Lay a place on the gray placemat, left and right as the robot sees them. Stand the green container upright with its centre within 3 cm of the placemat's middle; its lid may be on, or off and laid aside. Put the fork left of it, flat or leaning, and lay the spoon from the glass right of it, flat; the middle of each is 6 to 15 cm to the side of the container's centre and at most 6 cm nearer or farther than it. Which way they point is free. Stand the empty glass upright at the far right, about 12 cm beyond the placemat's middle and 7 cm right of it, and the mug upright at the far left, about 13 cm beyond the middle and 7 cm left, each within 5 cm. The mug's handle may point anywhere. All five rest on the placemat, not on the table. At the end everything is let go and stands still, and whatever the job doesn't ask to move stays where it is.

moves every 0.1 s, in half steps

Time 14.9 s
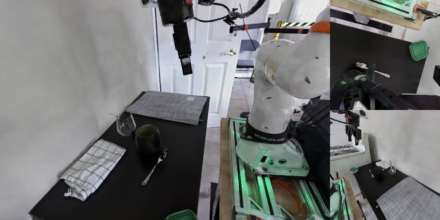C531 R513536347517597481494481402088e620465350

R497512493498500499460
R496524488497498501460
R489556469492496502460
R481584451485492502461
R478620430476488504470
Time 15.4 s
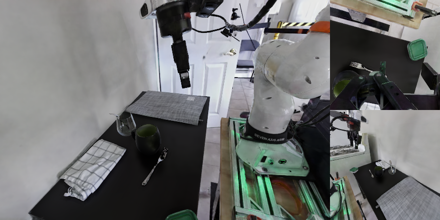C531 R511544343516596477496477403054e618463351

R474644417469486504479
R473660412465484504488
R474664410462482504500
R473664412459482505500
R470664413458482507500
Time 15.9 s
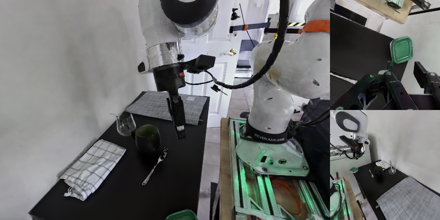C531 R507573327515589457507456410037e601457356

R468666416460484508500
R468670419462486507500
R471660430471488505500
R472650440478488505500
R471614456486492503500
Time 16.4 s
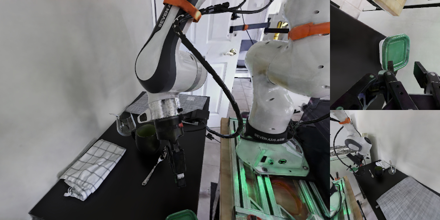C531 R505601312515578440516438423037e566455354

R471584467491494504500
R474548481495496504500
R477522488
R481504493
R485496493
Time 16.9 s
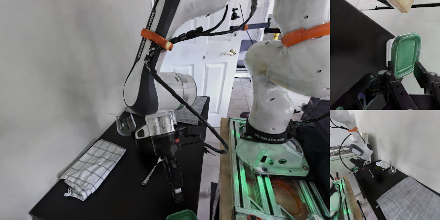C531 R503610310517577438518436425037e552458350

R488496493
R490496494
R492496495
R494498498
hold
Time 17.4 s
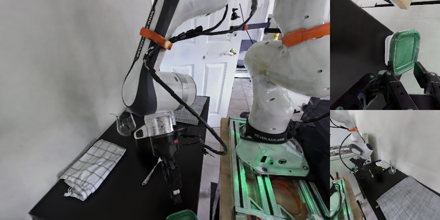C531 R502609309516577438519436426037e552458350

hold
hold
hold
hold
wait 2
R504508498
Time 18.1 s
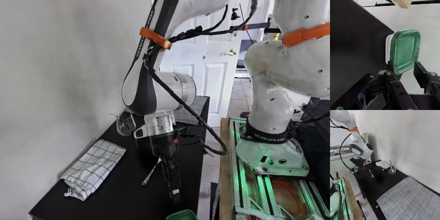C531 R501609309515577438519436426037e551458350

R506516494
R509538489
R513562487
R514572481
R513572475
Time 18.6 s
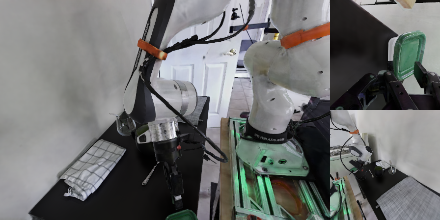C531 R503615307514576437519435426037e547460348

R507560474
R503546476
R499530483
R497518489
R497512493
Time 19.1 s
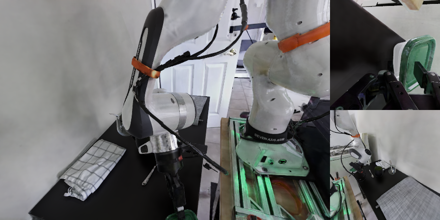C531 R504621304515577438519436426037e541464344

R498508496
R499508497501500498463
R499508497501500498463
R501506498499502497466
R500504500498502499475
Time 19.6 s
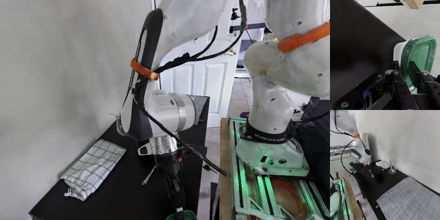C531 R504621303515577438519436426020e540464344

R501504503498502499480
R501504503499502497480
R501504503501500498480
R501504503
R501504503
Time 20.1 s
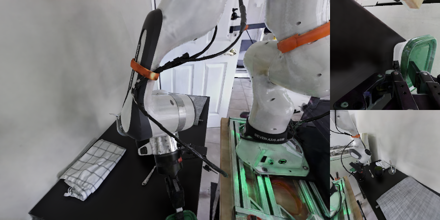C531 R503621303515577438519436426020e540464344

R501504503
R501504503
R501504503
R501504503
R501504503
R501504503
R501504503
R501504503
R501504503
R501504503
R501492503
R501480503
R505462522501502498490
R510446540
R522436585501508498490
R534428618500512500490
R544426648499516502490
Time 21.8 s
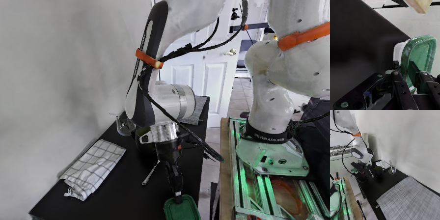C531 R504618316514579440517439423020e545461349

R549428659497518501490
R549432659496518500490
R547438655496520500490
R541444653494520501490
R536450650494520501490
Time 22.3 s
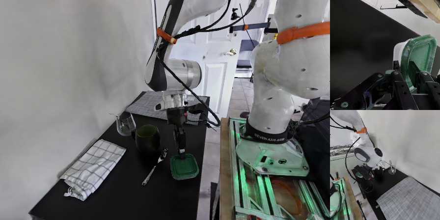C531 R510612351506580441507440420020e556457362

R528454650494522501490
R521458650494520501490
R512460654494520501490
R507464658494518501490
R505472661493518500490
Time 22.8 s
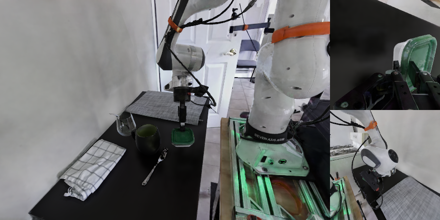C531 R513608383495581441495441420020e560457370

R504478666494516498490
R503484667492516497490
R501488671493514496490
R498490672493514496490
R493492673492514497490
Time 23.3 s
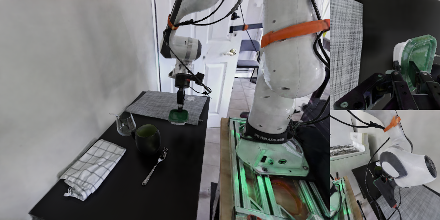C531 R513605416486580442484441421020e551463380

R484492672491514499490
R478492673491516499490
R473494674491516499490
R469496674490514501490
R463498675490514501490
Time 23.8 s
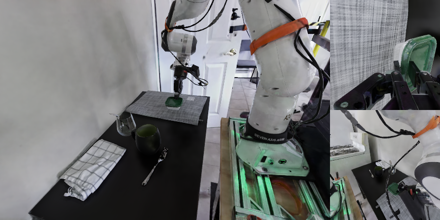C531 R510606449478579443475439425020e541476396

R459502675489512498490
R455508661489512498490
R453514650490510496490
R460524609490508496490
R468530574490504496490
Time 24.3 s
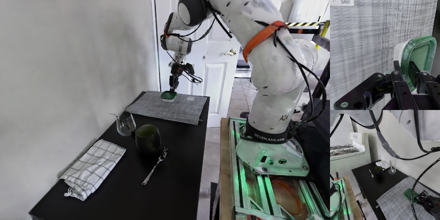C531 R504611476473578444470437428020e538495413

R477530540493502496490
R483522520493500496490
R486508508495500497490
R488496504495502497490
R490492505
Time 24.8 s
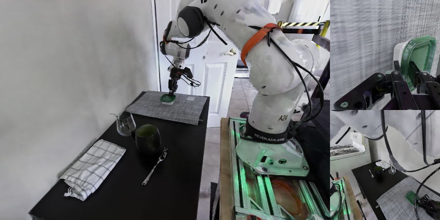C531 R503617479474577442470436429020e537504418

R490492505
R490492505
R490490505
R491490504498502499514
R491490504498502499512
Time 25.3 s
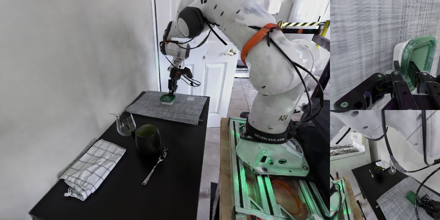C531 R503618479473577442470436429023e537504418

R491490504498502499512
R494490501498502499506
R497488501
R501488498
R504490498
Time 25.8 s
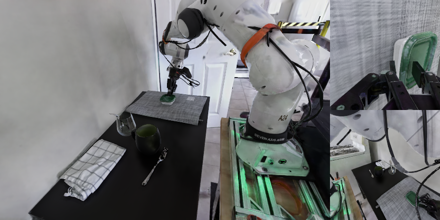C531 R501617480474577442469436430032e537505418

R504492498
R502494497
R502494497
R499494497
R499496497
R499496497
R499496497
R499496497
R500498496
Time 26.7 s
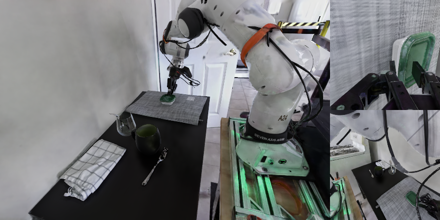C531 R502616480473576441469435430032e538505419

R502500497
R502500497
R503502495
R502502497
R502500497
hold
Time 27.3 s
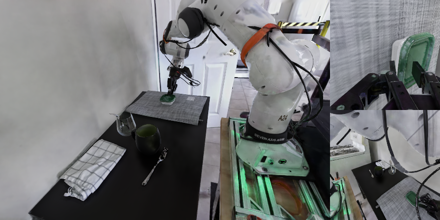C531 R502616479473576441469435430032e538504418

hold
hold
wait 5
R504494509
R508484517
R509464523503496499500
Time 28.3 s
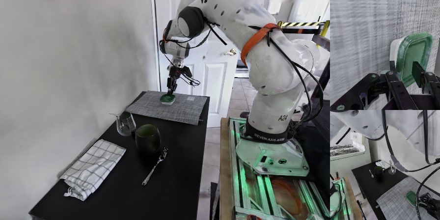C531 R502615479473576441469435430032e538503418

R511446531504494500500
R490436501511486505500
R468432468516480508500
R439436421525466513540
R419444385535456515540
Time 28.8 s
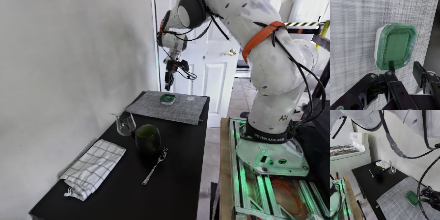C531 R496605477476581446480441422039e537494411

R407450359543444518540
R407452344549438519540
R411454340549432519536
R418454342549428519528
R421456348549426516519
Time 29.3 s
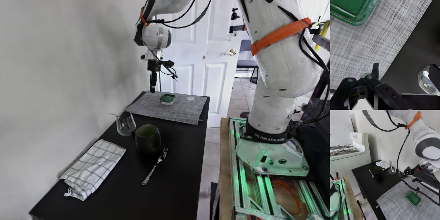C531 R475598450487592464521467408081e535474387

R421458356548424514511
R420460360546422510500
R417462365543424506500
R412468369538428503500
R409474374535432501500
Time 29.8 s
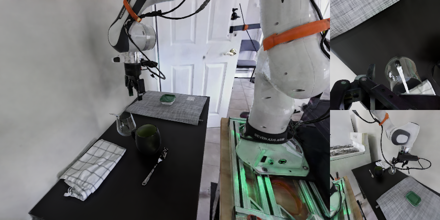C531 R457591420496599486566492425087e541464370

R416490390529446499500
R421502408525456497500
R444516446518472497500
R462528478513482499500
R476526508508494498500
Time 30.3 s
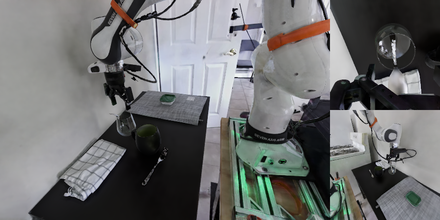C531 R447591402500600498583499445087e540464363

R483522523
R485514524
R483508523
R483504523
R484504521
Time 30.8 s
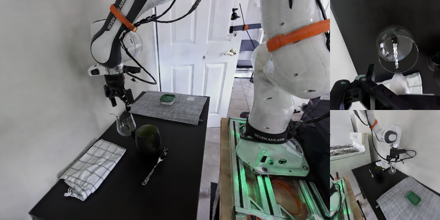C531 R446593403500600499584499445087e538465363

R487504518
R491504511
R495502504
hold
hold
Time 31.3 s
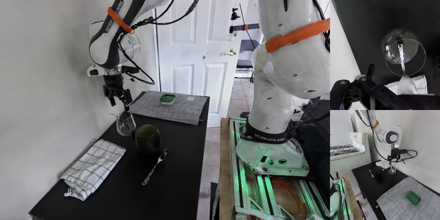C531 R445594405500600500583500444087e536466364

R504498498
R505498496
R505498496
R505498496
R505498496
R505498496
R505498496
R505498496
R505498496
R505498496
R504498498
R504496498
R502496497
R502496497
R502496497
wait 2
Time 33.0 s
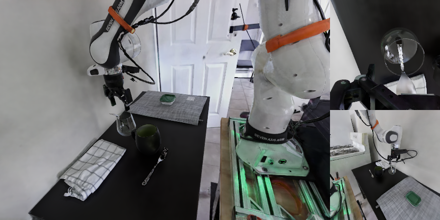C531 R445594405500600500583500444087e537466364

hold
R500510500
R501518503
R502542504
R501562506
R496576507
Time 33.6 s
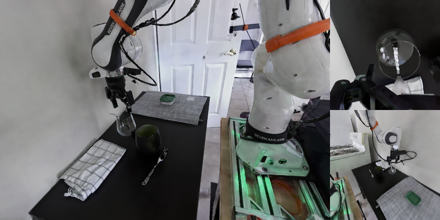C531 R447597404502600500583498444087e536466364

R489582510
R487572509
R490558508
R489538507498498506500
R486524508498498506500
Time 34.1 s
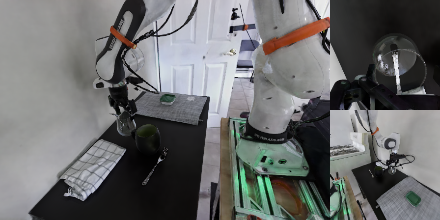C531 R449606403503600501583498444087e532469364

R486516508498498506500
R486514508498498506500
R486514508498498506460
R486514508498498506460
R489514507498498506460
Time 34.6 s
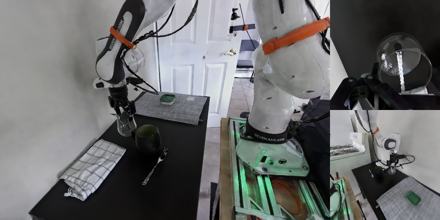C531 R448606404501600500583499444075e532469364

R494514506499500502460
R495514504499500502460
R495514504500500500460
R496514502
R496514502
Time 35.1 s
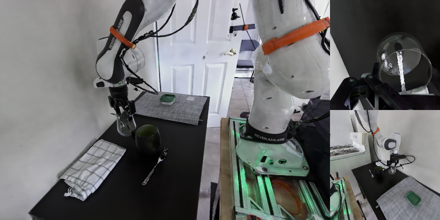C531 R447606404500600499583500444075e532469365

R496514502
R496514502
R496514502
R496514502
R496514502
R496514502
R496514502
R496514502
R496514502
R496514502
R496500502
R496488502
R502468520500504500490
R505448536500508500490
R519434583500518500490
R531424619501528498490
R544426648499538497490
R550434661499544497490
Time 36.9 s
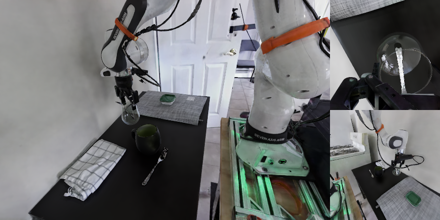C531 R452600423499600501575501434075e534469369

R550444664498550499490
R545454661497552498490
R541464660497554498490
R534472663498556496490
R532480667498556496490
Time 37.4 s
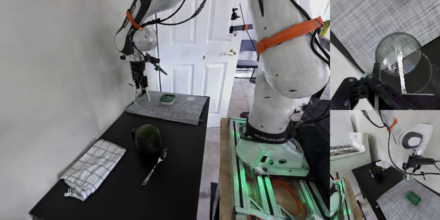C531 R463594455498600500551501414075e535471379

R529484667499556494490
R529488672499552494490
R528492673499550494490
R524502664498544496490
R522510653498540496490
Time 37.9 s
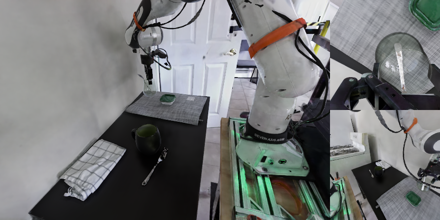C531 R472595485498600500523501403075e530481392

R510526612499530494490
R497538576499522494490
R484538537499514494490
R477532514499508497490
R478518505
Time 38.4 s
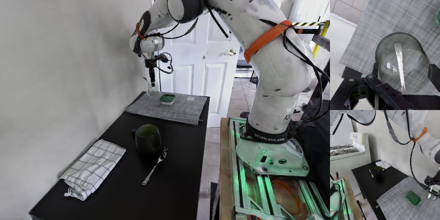C531 R475605497500600499513500401075e527492401

R480506506
R485494509
R487494509
R487494509
R487494509
R487492509501506498514
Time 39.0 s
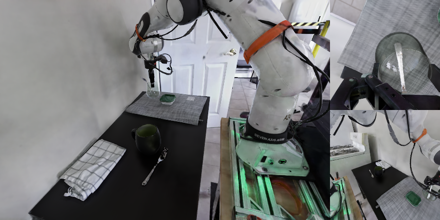C531 R474606497499600500512500401075e526493401

R489494507501504498513
R492494505501502498513
R497494501498500499507
R504496498
R506498494
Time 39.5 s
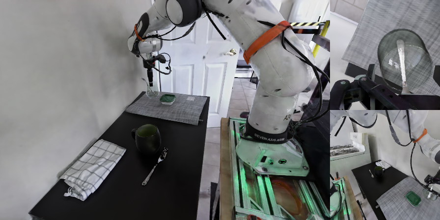C531 R472605498499600500511501401088e526494401

R508500495
R505500496
R504500498
hold
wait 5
R501488498
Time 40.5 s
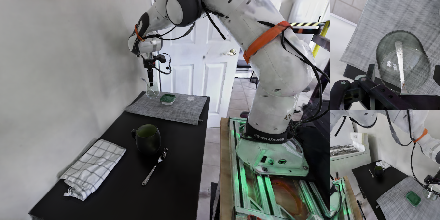C531 R473605498500600499511499401088e526494402

R501476498
R499450497499500509500
R499426497497500519500
R498416492492498547500
R498414485486494574500
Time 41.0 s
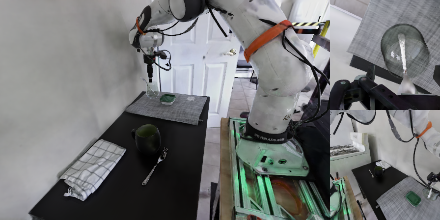C531 R470597500488599498512499401088e530490402

R503422481486494590470
R509430482488494594470
R504444479494496581473
R496458476496498566482
R488478471499500547491
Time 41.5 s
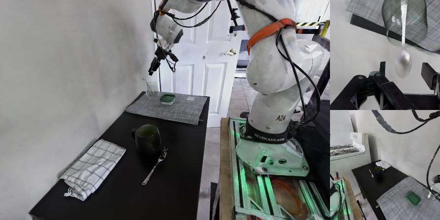C531 R470586500440579489516498401058e546482408

R483494468499500535500
R488500471499500521500
R496502476500500512500
R502500482
R507500485
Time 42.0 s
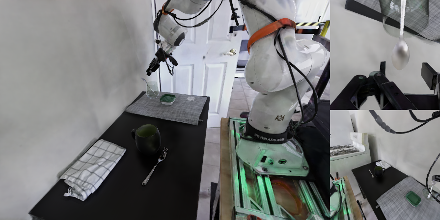C531 R467585498432573488517499401058e548481408

R509500486
R510500488
R509500489
R510500492
R506498494
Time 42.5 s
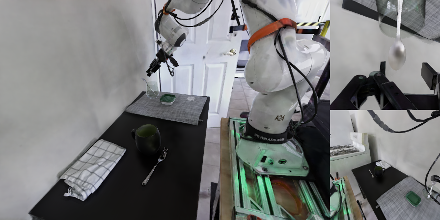C531 R468585496431571487517499401058e549480408

R503498499
hold
R501502506
R501504506
R500506504
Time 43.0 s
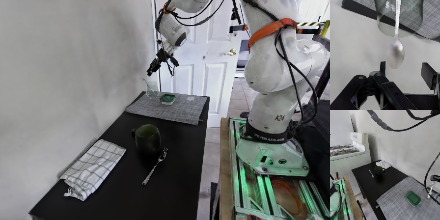C531 R468585496431571488516499401058e549480407

R498504503
R498504503
R496504502
R496504502
R497504501
R497504501
R499504502
R499502502
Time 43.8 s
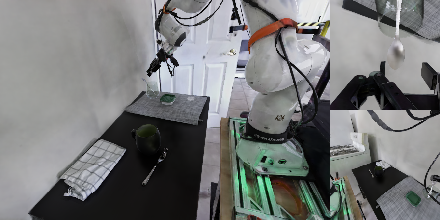C531 R468585496431572488516500401058e549480407

R501502503
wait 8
R491506504500502500500
R485512505500506500500
R471528505500508500500
R458542502500510500500
R452546501500508500500
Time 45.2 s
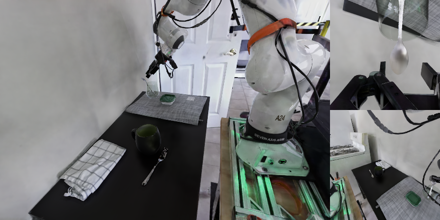C531 R465589496431572491513500401058e547481408

R452546501500508500500
R461534502
R472524504
R482510505
R490502508
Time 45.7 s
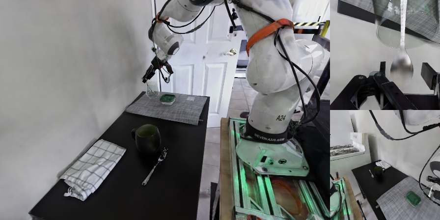C531 R460595496431572493510500401058e543485409

R493496507
R494496506
R495496504499502502460
R496498502499502502460
R496498502499500502460
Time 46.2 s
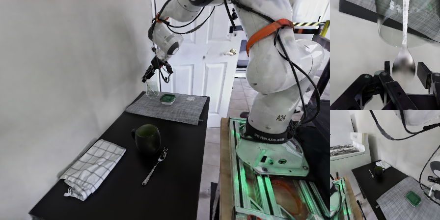C531 R459595496431572493510500401042e543485409

R499500502497500501460
R499500502498500499463
R502500501498500499467
R502500501498500499467
R503500499500500500467
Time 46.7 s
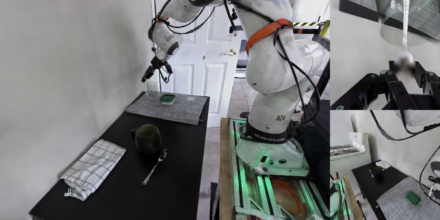C531 R459595497430571493509500400034e544485409

hold
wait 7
R499488497
R498474499
R494436498
R490398496
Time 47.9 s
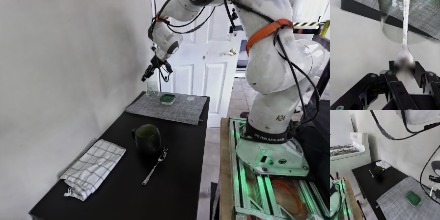C531 R458592498431572494510501400033e544484409

R485360493
R484336485
R497356479493500496490
R514386478492502490490
R553452479488506478490
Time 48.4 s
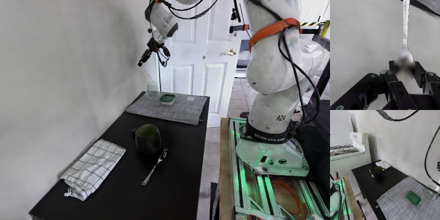C531 R457568499432574495509501400033e548477403

R585504481484510469490
R619558480481516451490
R639588479477522438490
R643604476478530427490
R638612476479536421490
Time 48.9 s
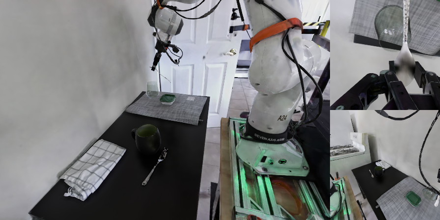C531 R480581498462592494495491401033e546476401

R628624481486538418490
R618634485488538417490
R598644491494536423490
R582648497497534430490
R554626504501526446490
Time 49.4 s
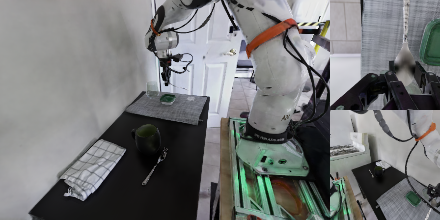C531 R500607495507599492469495405033e536485403

R532604509501520461490
R514572511502512475490
R507546511501508484490
R504524512501506491490
R504512509502504494490
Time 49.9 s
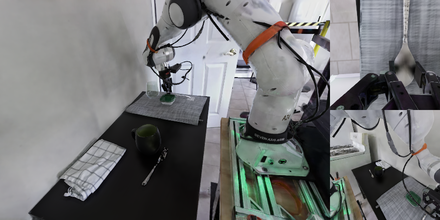C531 R503622495519598492464499407033e528496406

R503502507
R501496506
R501492506
R501492506
R502492504499504497519
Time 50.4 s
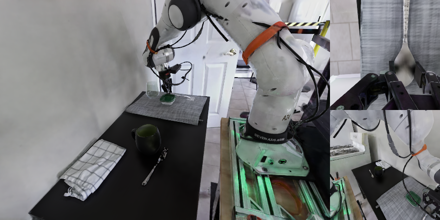C531 R503623496520598492464500407033e528497406

R502494504499504497519
R503494502499502497519
R502496497499502497513
R499498494498502499505
R497500493
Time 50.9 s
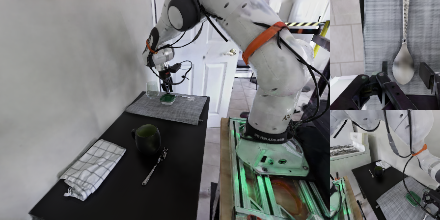C531 R503622496521597492463501407052e528497406

R498502496
hold
hold
hold
hold
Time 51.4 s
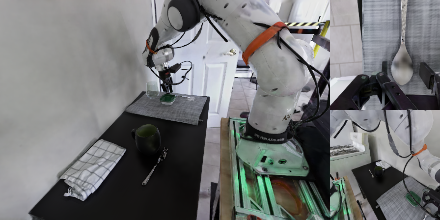C531 R503622496521597492462500407053e527497406

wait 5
R500486500
R500474500
R498442485499496502500
R496412469496494502500
R488392422495488504484
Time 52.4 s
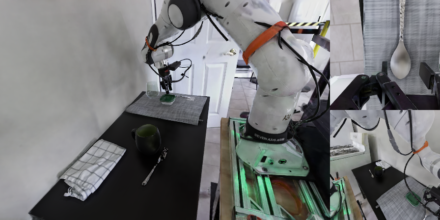C531 R501617496520598491463499407052e528494404

R484382379494484506484
R485394337494480506487
R487406310491478506500
R490424298491476506500
R494436295493476507500
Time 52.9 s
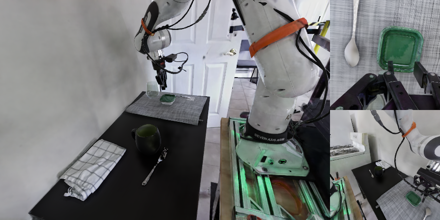C531 R494600471518598488474493404037e534476390

R493446297495476511500
R491452300497476512500
R488456301498476515500
R486458304498476515500
R485462306499476516500
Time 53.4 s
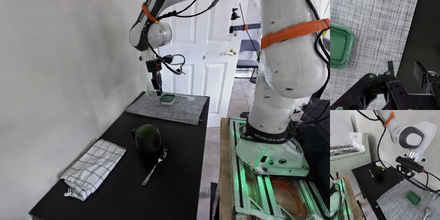C531 R488593437514598483489485402037e547463375

R486464309500476514500
R487468310500476514500
R488472313502476515500
R486476316502478515500
R486478316502478515500
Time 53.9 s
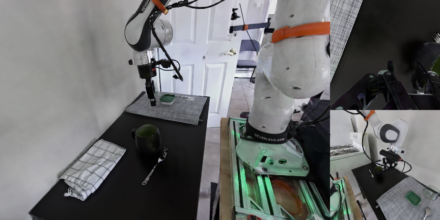C531 R482589402511598481506481402037e560456366

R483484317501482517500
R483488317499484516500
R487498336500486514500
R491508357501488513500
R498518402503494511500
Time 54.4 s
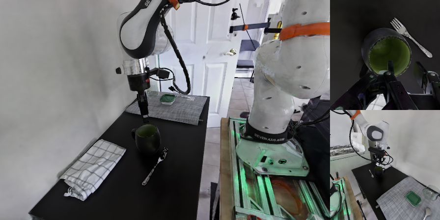C531 R477589371507598480518479404037e566455360

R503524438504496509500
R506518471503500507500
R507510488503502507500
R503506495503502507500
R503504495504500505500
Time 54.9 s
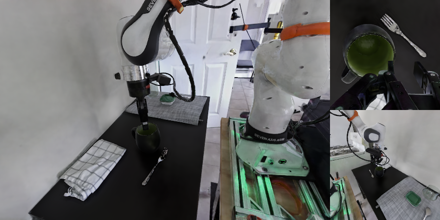C531 R478591366506598480519479404037e566455359

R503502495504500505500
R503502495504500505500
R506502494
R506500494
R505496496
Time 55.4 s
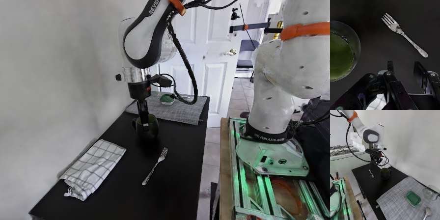C531 R478592366504598481519480404037e566455359

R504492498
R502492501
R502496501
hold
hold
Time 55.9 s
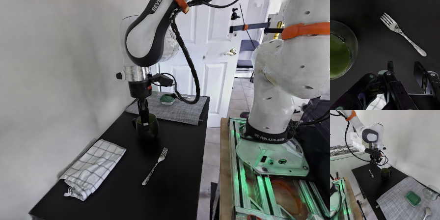C531 R478591365503598481519481404037e568454359

hold
hold
hold
R497498512
R497494524
R493490557
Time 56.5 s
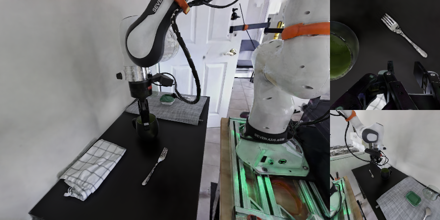C531 R478591366503598482519482404037e567454359

R488486590
R487502610
R489524616
R492556587496496495500
R492582554496494495500
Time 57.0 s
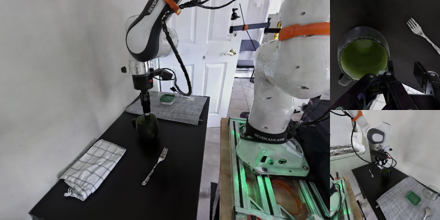C531 R478592382502598483518482403037e564455361

R491588522496494495500
R487584506
R485566502
R481548500
R481530500
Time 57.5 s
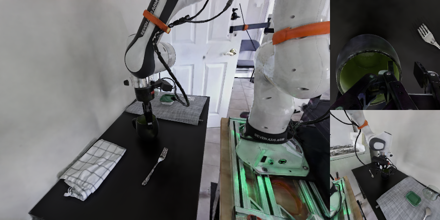C531 R479604383505598482518482403037e554458363

R480516502
R482510503
R483508501
R485508502498498503463
R486508500498498503463
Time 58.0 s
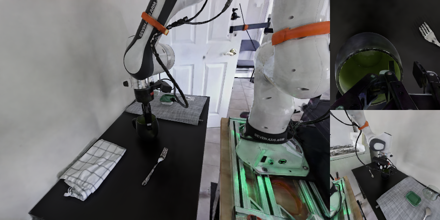C531 R478605383504598482519482403030e552458363

R489508503498498503466
R492508502497500501475
R496506502498500499484
R499502502500500500493
R503498502500500500493
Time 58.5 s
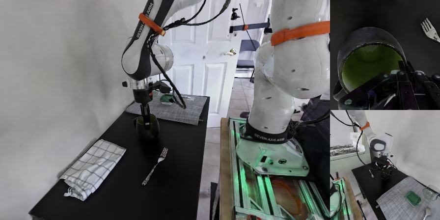C531 R476605383503598481519481404007e551459363

R503498502500500500493
hold
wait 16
R503486499
R502472497
R497450517501504498493
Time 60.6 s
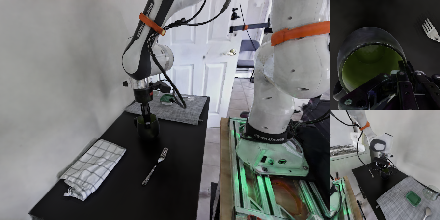C531 R477605384503598481519481404007e551459363

R489426536501510498493
R473418585500522500493
R458418623500532500493
R447434656501540498493
R442450671502546497493
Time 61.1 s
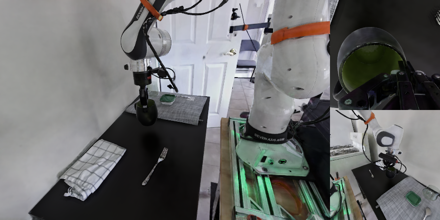C531 R473593403498598481505481402007e554458367

R435470674503550495493
R428486674502552494493
R422500673499550494493
R417506673496550495493
R416518667496546495493
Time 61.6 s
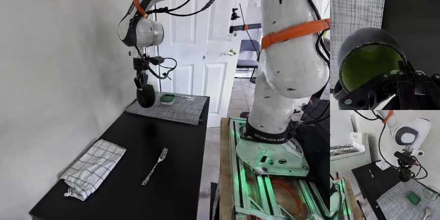C531 R465589437493598484474482405007e544465375

R418528661496540495493
R428548618496530495493
R437562581496522495493
R449564539495514497493
R458558511495510497493
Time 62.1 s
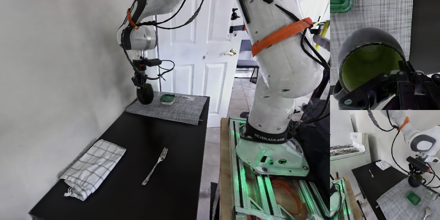C531 R460598457492598484460482410007e531476385

R463542498497506498493
R465528495
R467514496
R468504499
R468500499
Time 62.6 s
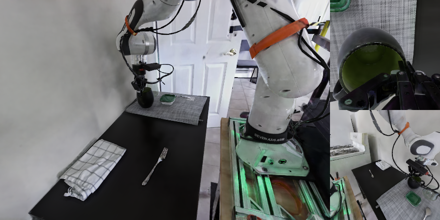C531 R459603457493598483459482411007e528480387

R469500497
R472502496499506502524
R472502496499506502524
R476502497499504502523
R483506497499502502514
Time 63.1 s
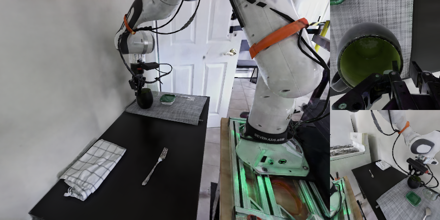C531 R456601457491598483458481411028e528480387

R493512496498500499506
R499512497
R501510498
R502506497
hold
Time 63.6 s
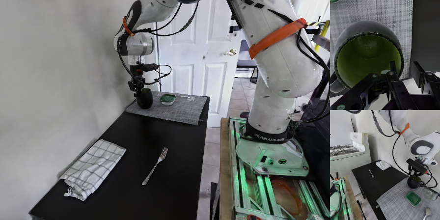C531 R455603457492598483458481411030e527481388

R501498498
R501496498
R501496498
R501496498
R501496498
R501496498
R501496498
R501496498
R501496498
R501496498
R503496499
R503496499
R503498499
R503498499
R503498499
R503498499
R503498499
R503498499
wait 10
R503488502
R505474503
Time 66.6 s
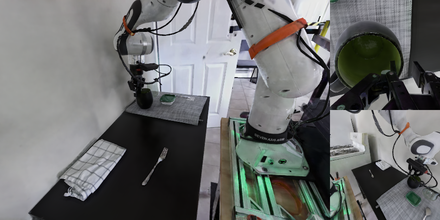C531 R455602456492598483458481411030e528480387

R508450505
R510430506502496501500
R517434473506488499500
R521444440510480499500
R532470385514466497500
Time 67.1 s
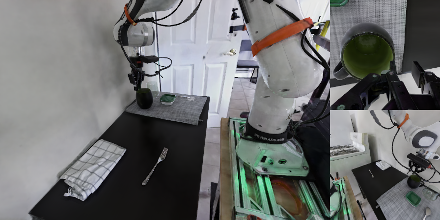C531 R457592454493598484463482409030e533474383

R536488345518454497500
R538502323524442499500
R543508312526434500500
R544512310527428498500
R546512314525426497500
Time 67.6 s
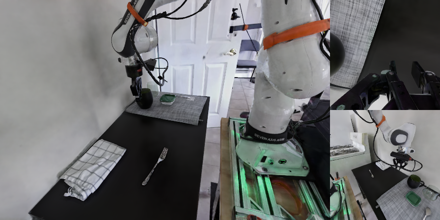C531 R464593421503600496501496400030e544463370

R543512319525422494500
R541512322523422493500
R537514325523424491500
R533516324521426489500
R529518327517428487500
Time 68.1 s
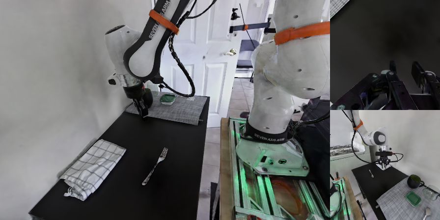C531 R473597387512599512551505414030e554458360

R528522328516430486500
R529526329515434484500
R530530332514440481500
R527536352511450483500
R521546369510460485500
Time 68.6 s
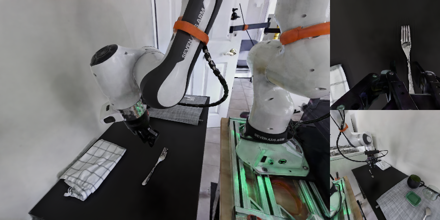C531 R481603355515596525582502443030e554457353

R510550417507472488500
R502552452505482492500
R491538480505492496500
R482524491
R475514491
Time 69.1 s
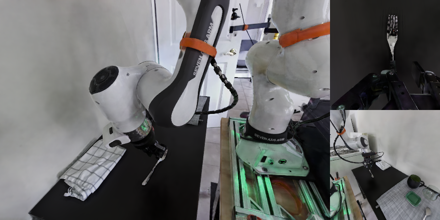C531 R486609348518594530588498452030e550459350

R471510489
R471508489
R474508488
R479510489
R485510490
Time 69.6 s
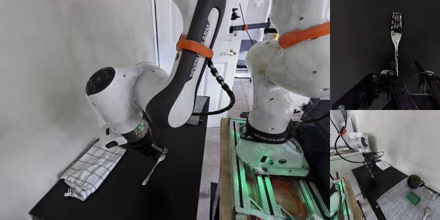C531 R483609347517594530588499452030e548460349

R491508492
R496504495
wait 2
R502496501
R503496502
R503496502
R503496502
R503496502
R503496502
R503496502
R503496502
R503496502
R503496502
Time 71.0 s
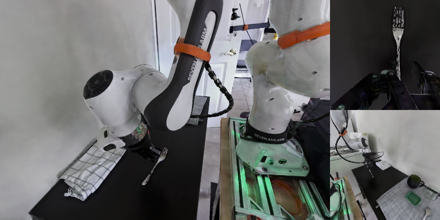C531 R482610346517594530588500452030e547460349

R503498502
R503498502
hold
hold
hold
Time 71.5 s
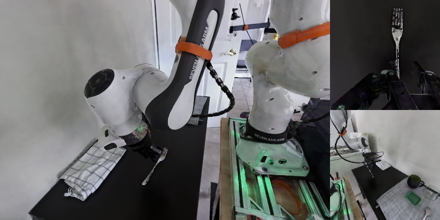C531 R482610347516594530588500452030e547460349

R501512503
R502524504
R507550511
R508574517500498500500
R509586520
R509588520
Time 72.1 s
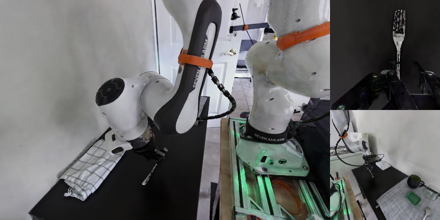C531 R484617350515594530589501454030e544462349

R503572514
R499556509
R495536504
R492524502
R488516500
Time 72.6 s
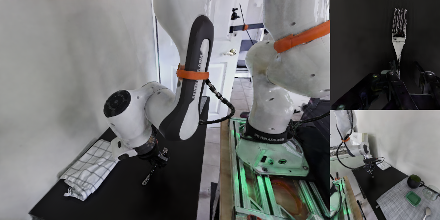C531 R486623351516594530589500454030e538465348

R488514500
R488514500500502500470
R488514500500502500470
R490514501500502500472
R492512502500500500481
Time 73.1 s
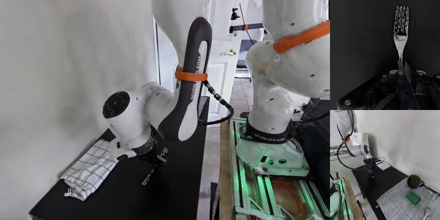C531 R485624351515594530588501453005e537465348

R494508501498500499490
R500506500
R504506498
R504506498
R504506498
R504506498
R504506498
R504506498
R504506498
R504506498
R504506498
R504506498
R504506498
R504506498
R504506498
R504506498
R504498498
R504490498
R504488498499500497529
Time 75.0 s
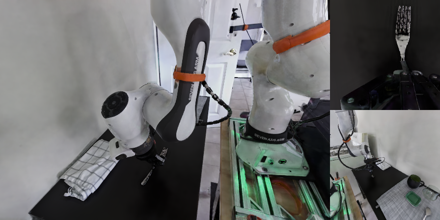C531 R484624352515594530588501453001e536466348

R505486496499500497529
R507488497499500497527
R507492497499500497518
R507498497499500497509
R507506497
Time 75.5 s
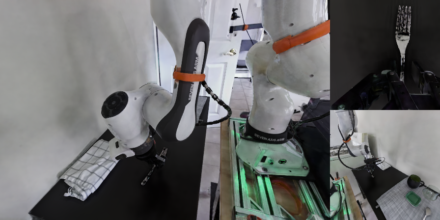C531 R484625352515594530588501453029e536466348

R505510496
R502512497
R500508496
hold
R497496498
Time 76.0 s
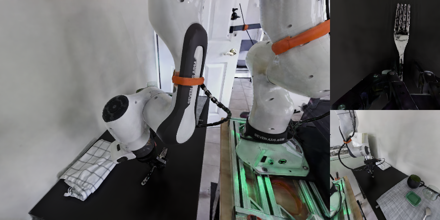C531 R485627351516594530588500453029e534467348

R497496498
R497496498500500500471
R499496497500500500471
R501496498500500500474
R503498499500500500483
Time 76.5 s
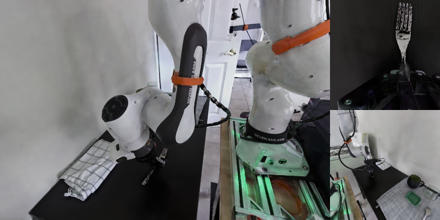C531 R484627351516594530588500453007e534467348

R503498499500500500492
R503498499500500500494
R503498499500500500494
R503498499500500500494
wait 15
R500486500
R497474501
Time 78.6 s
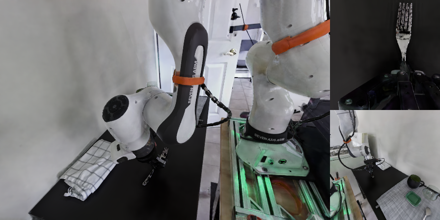C531 R485626351516594530588500453006e535466349

R499454516499508502494
R502436534499514502494
R509430579495532504494
R516432614494544506494
R521442648491556506494
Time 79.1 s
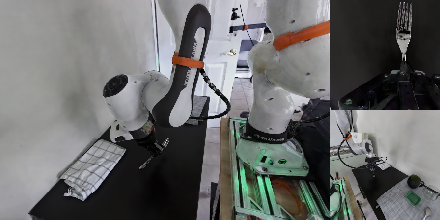C531 R485617362517595526578503438006e543462353

R524452664490566505494
R524462669490574505494
R520470666491578504494
R517476664491580499494
R511478663492582497494
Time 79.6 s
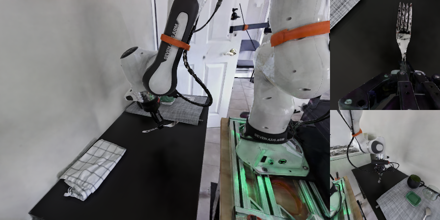C531 R491611395523597511537502407006e549460364

R503484665493582496494
R498492669495582492494
R497504673496580488494
R496514675498576485494
R493530666498566485494
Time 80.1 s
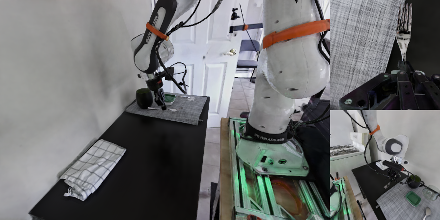C531 R495607426527596495486499401006e545463373

R490542652498556485494
R485560611500540486494
R481570575499528487494
R478570538499516490494
R478564519497508493494
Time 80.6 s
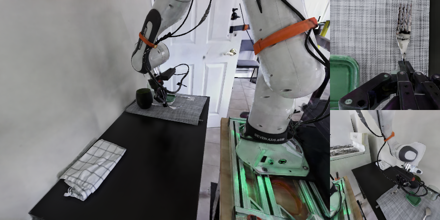C531 R496615442531594488464500407006e533473382

R479550511
R479540511
R481526512
R481518512
R481514512
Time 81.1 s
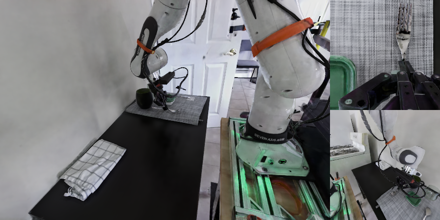C531 R495619442532594487463500407006e530476384

R481514512
R482514510502502501518
R485514509500500500518
R491512506500500500517
R495508504500500500509
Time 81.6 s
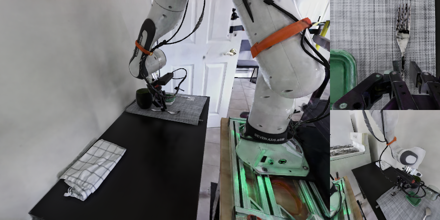C531 R493621444532594487462500407024e528478384

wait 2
R501496498
R501494498
R501494498
R502496497
R502496497
R502496497
R502496497
R502496497
R502496497
R502496497
R502496497
R504496498
R504498498
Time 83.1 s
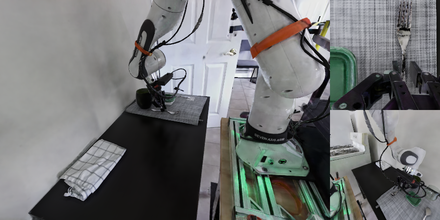C531 R493621444532594487463500407024e528479384

R504498498
hold
hold
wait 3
R500486500
R500472500
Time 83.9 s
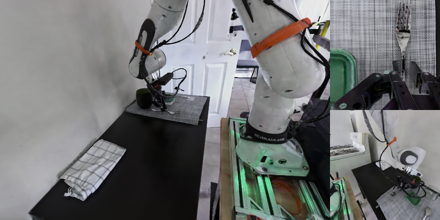C531 R493620444531594487462500407024e529477384

R507432497
R516396493
R531368489499498497540
R543354484501498498540
R543380484501498498540
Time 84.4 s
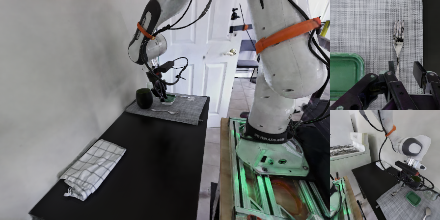C531 R495602443531594486463499407039e537470380

R537408486501500498540
R527450491502500497540
R517478496503500495536
R512496500504500493527
R510502504504500493519
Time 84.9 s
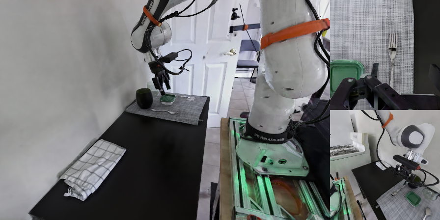C531 R498593441529595485463497407081e546464377

R507500507504502493511
R505498510506502494500
R504498509506502494500
R500498507
R498500503
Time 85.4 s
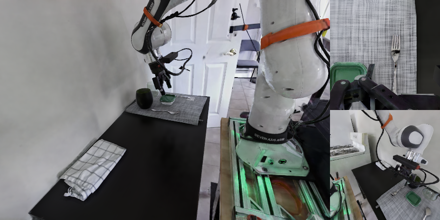C531 R499593441531594487463500407088e545464376

R498500503
hold
hold
hold
hold
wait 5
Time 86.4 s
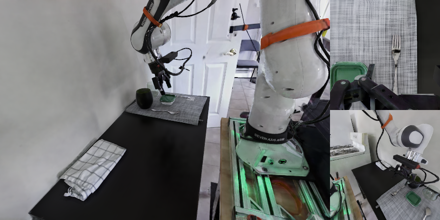C531 R499593442532594488463500407088e545464376

hold
hold
hold
hold
hold
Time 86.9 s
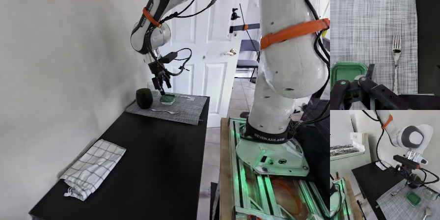C531 R499593442532594488463501407088e545464377

hold
hold
hold
hold
hold
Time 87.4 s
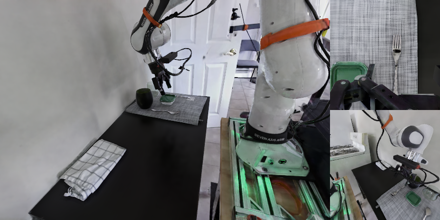C531 R499593442532594488463501407088e545464377

done
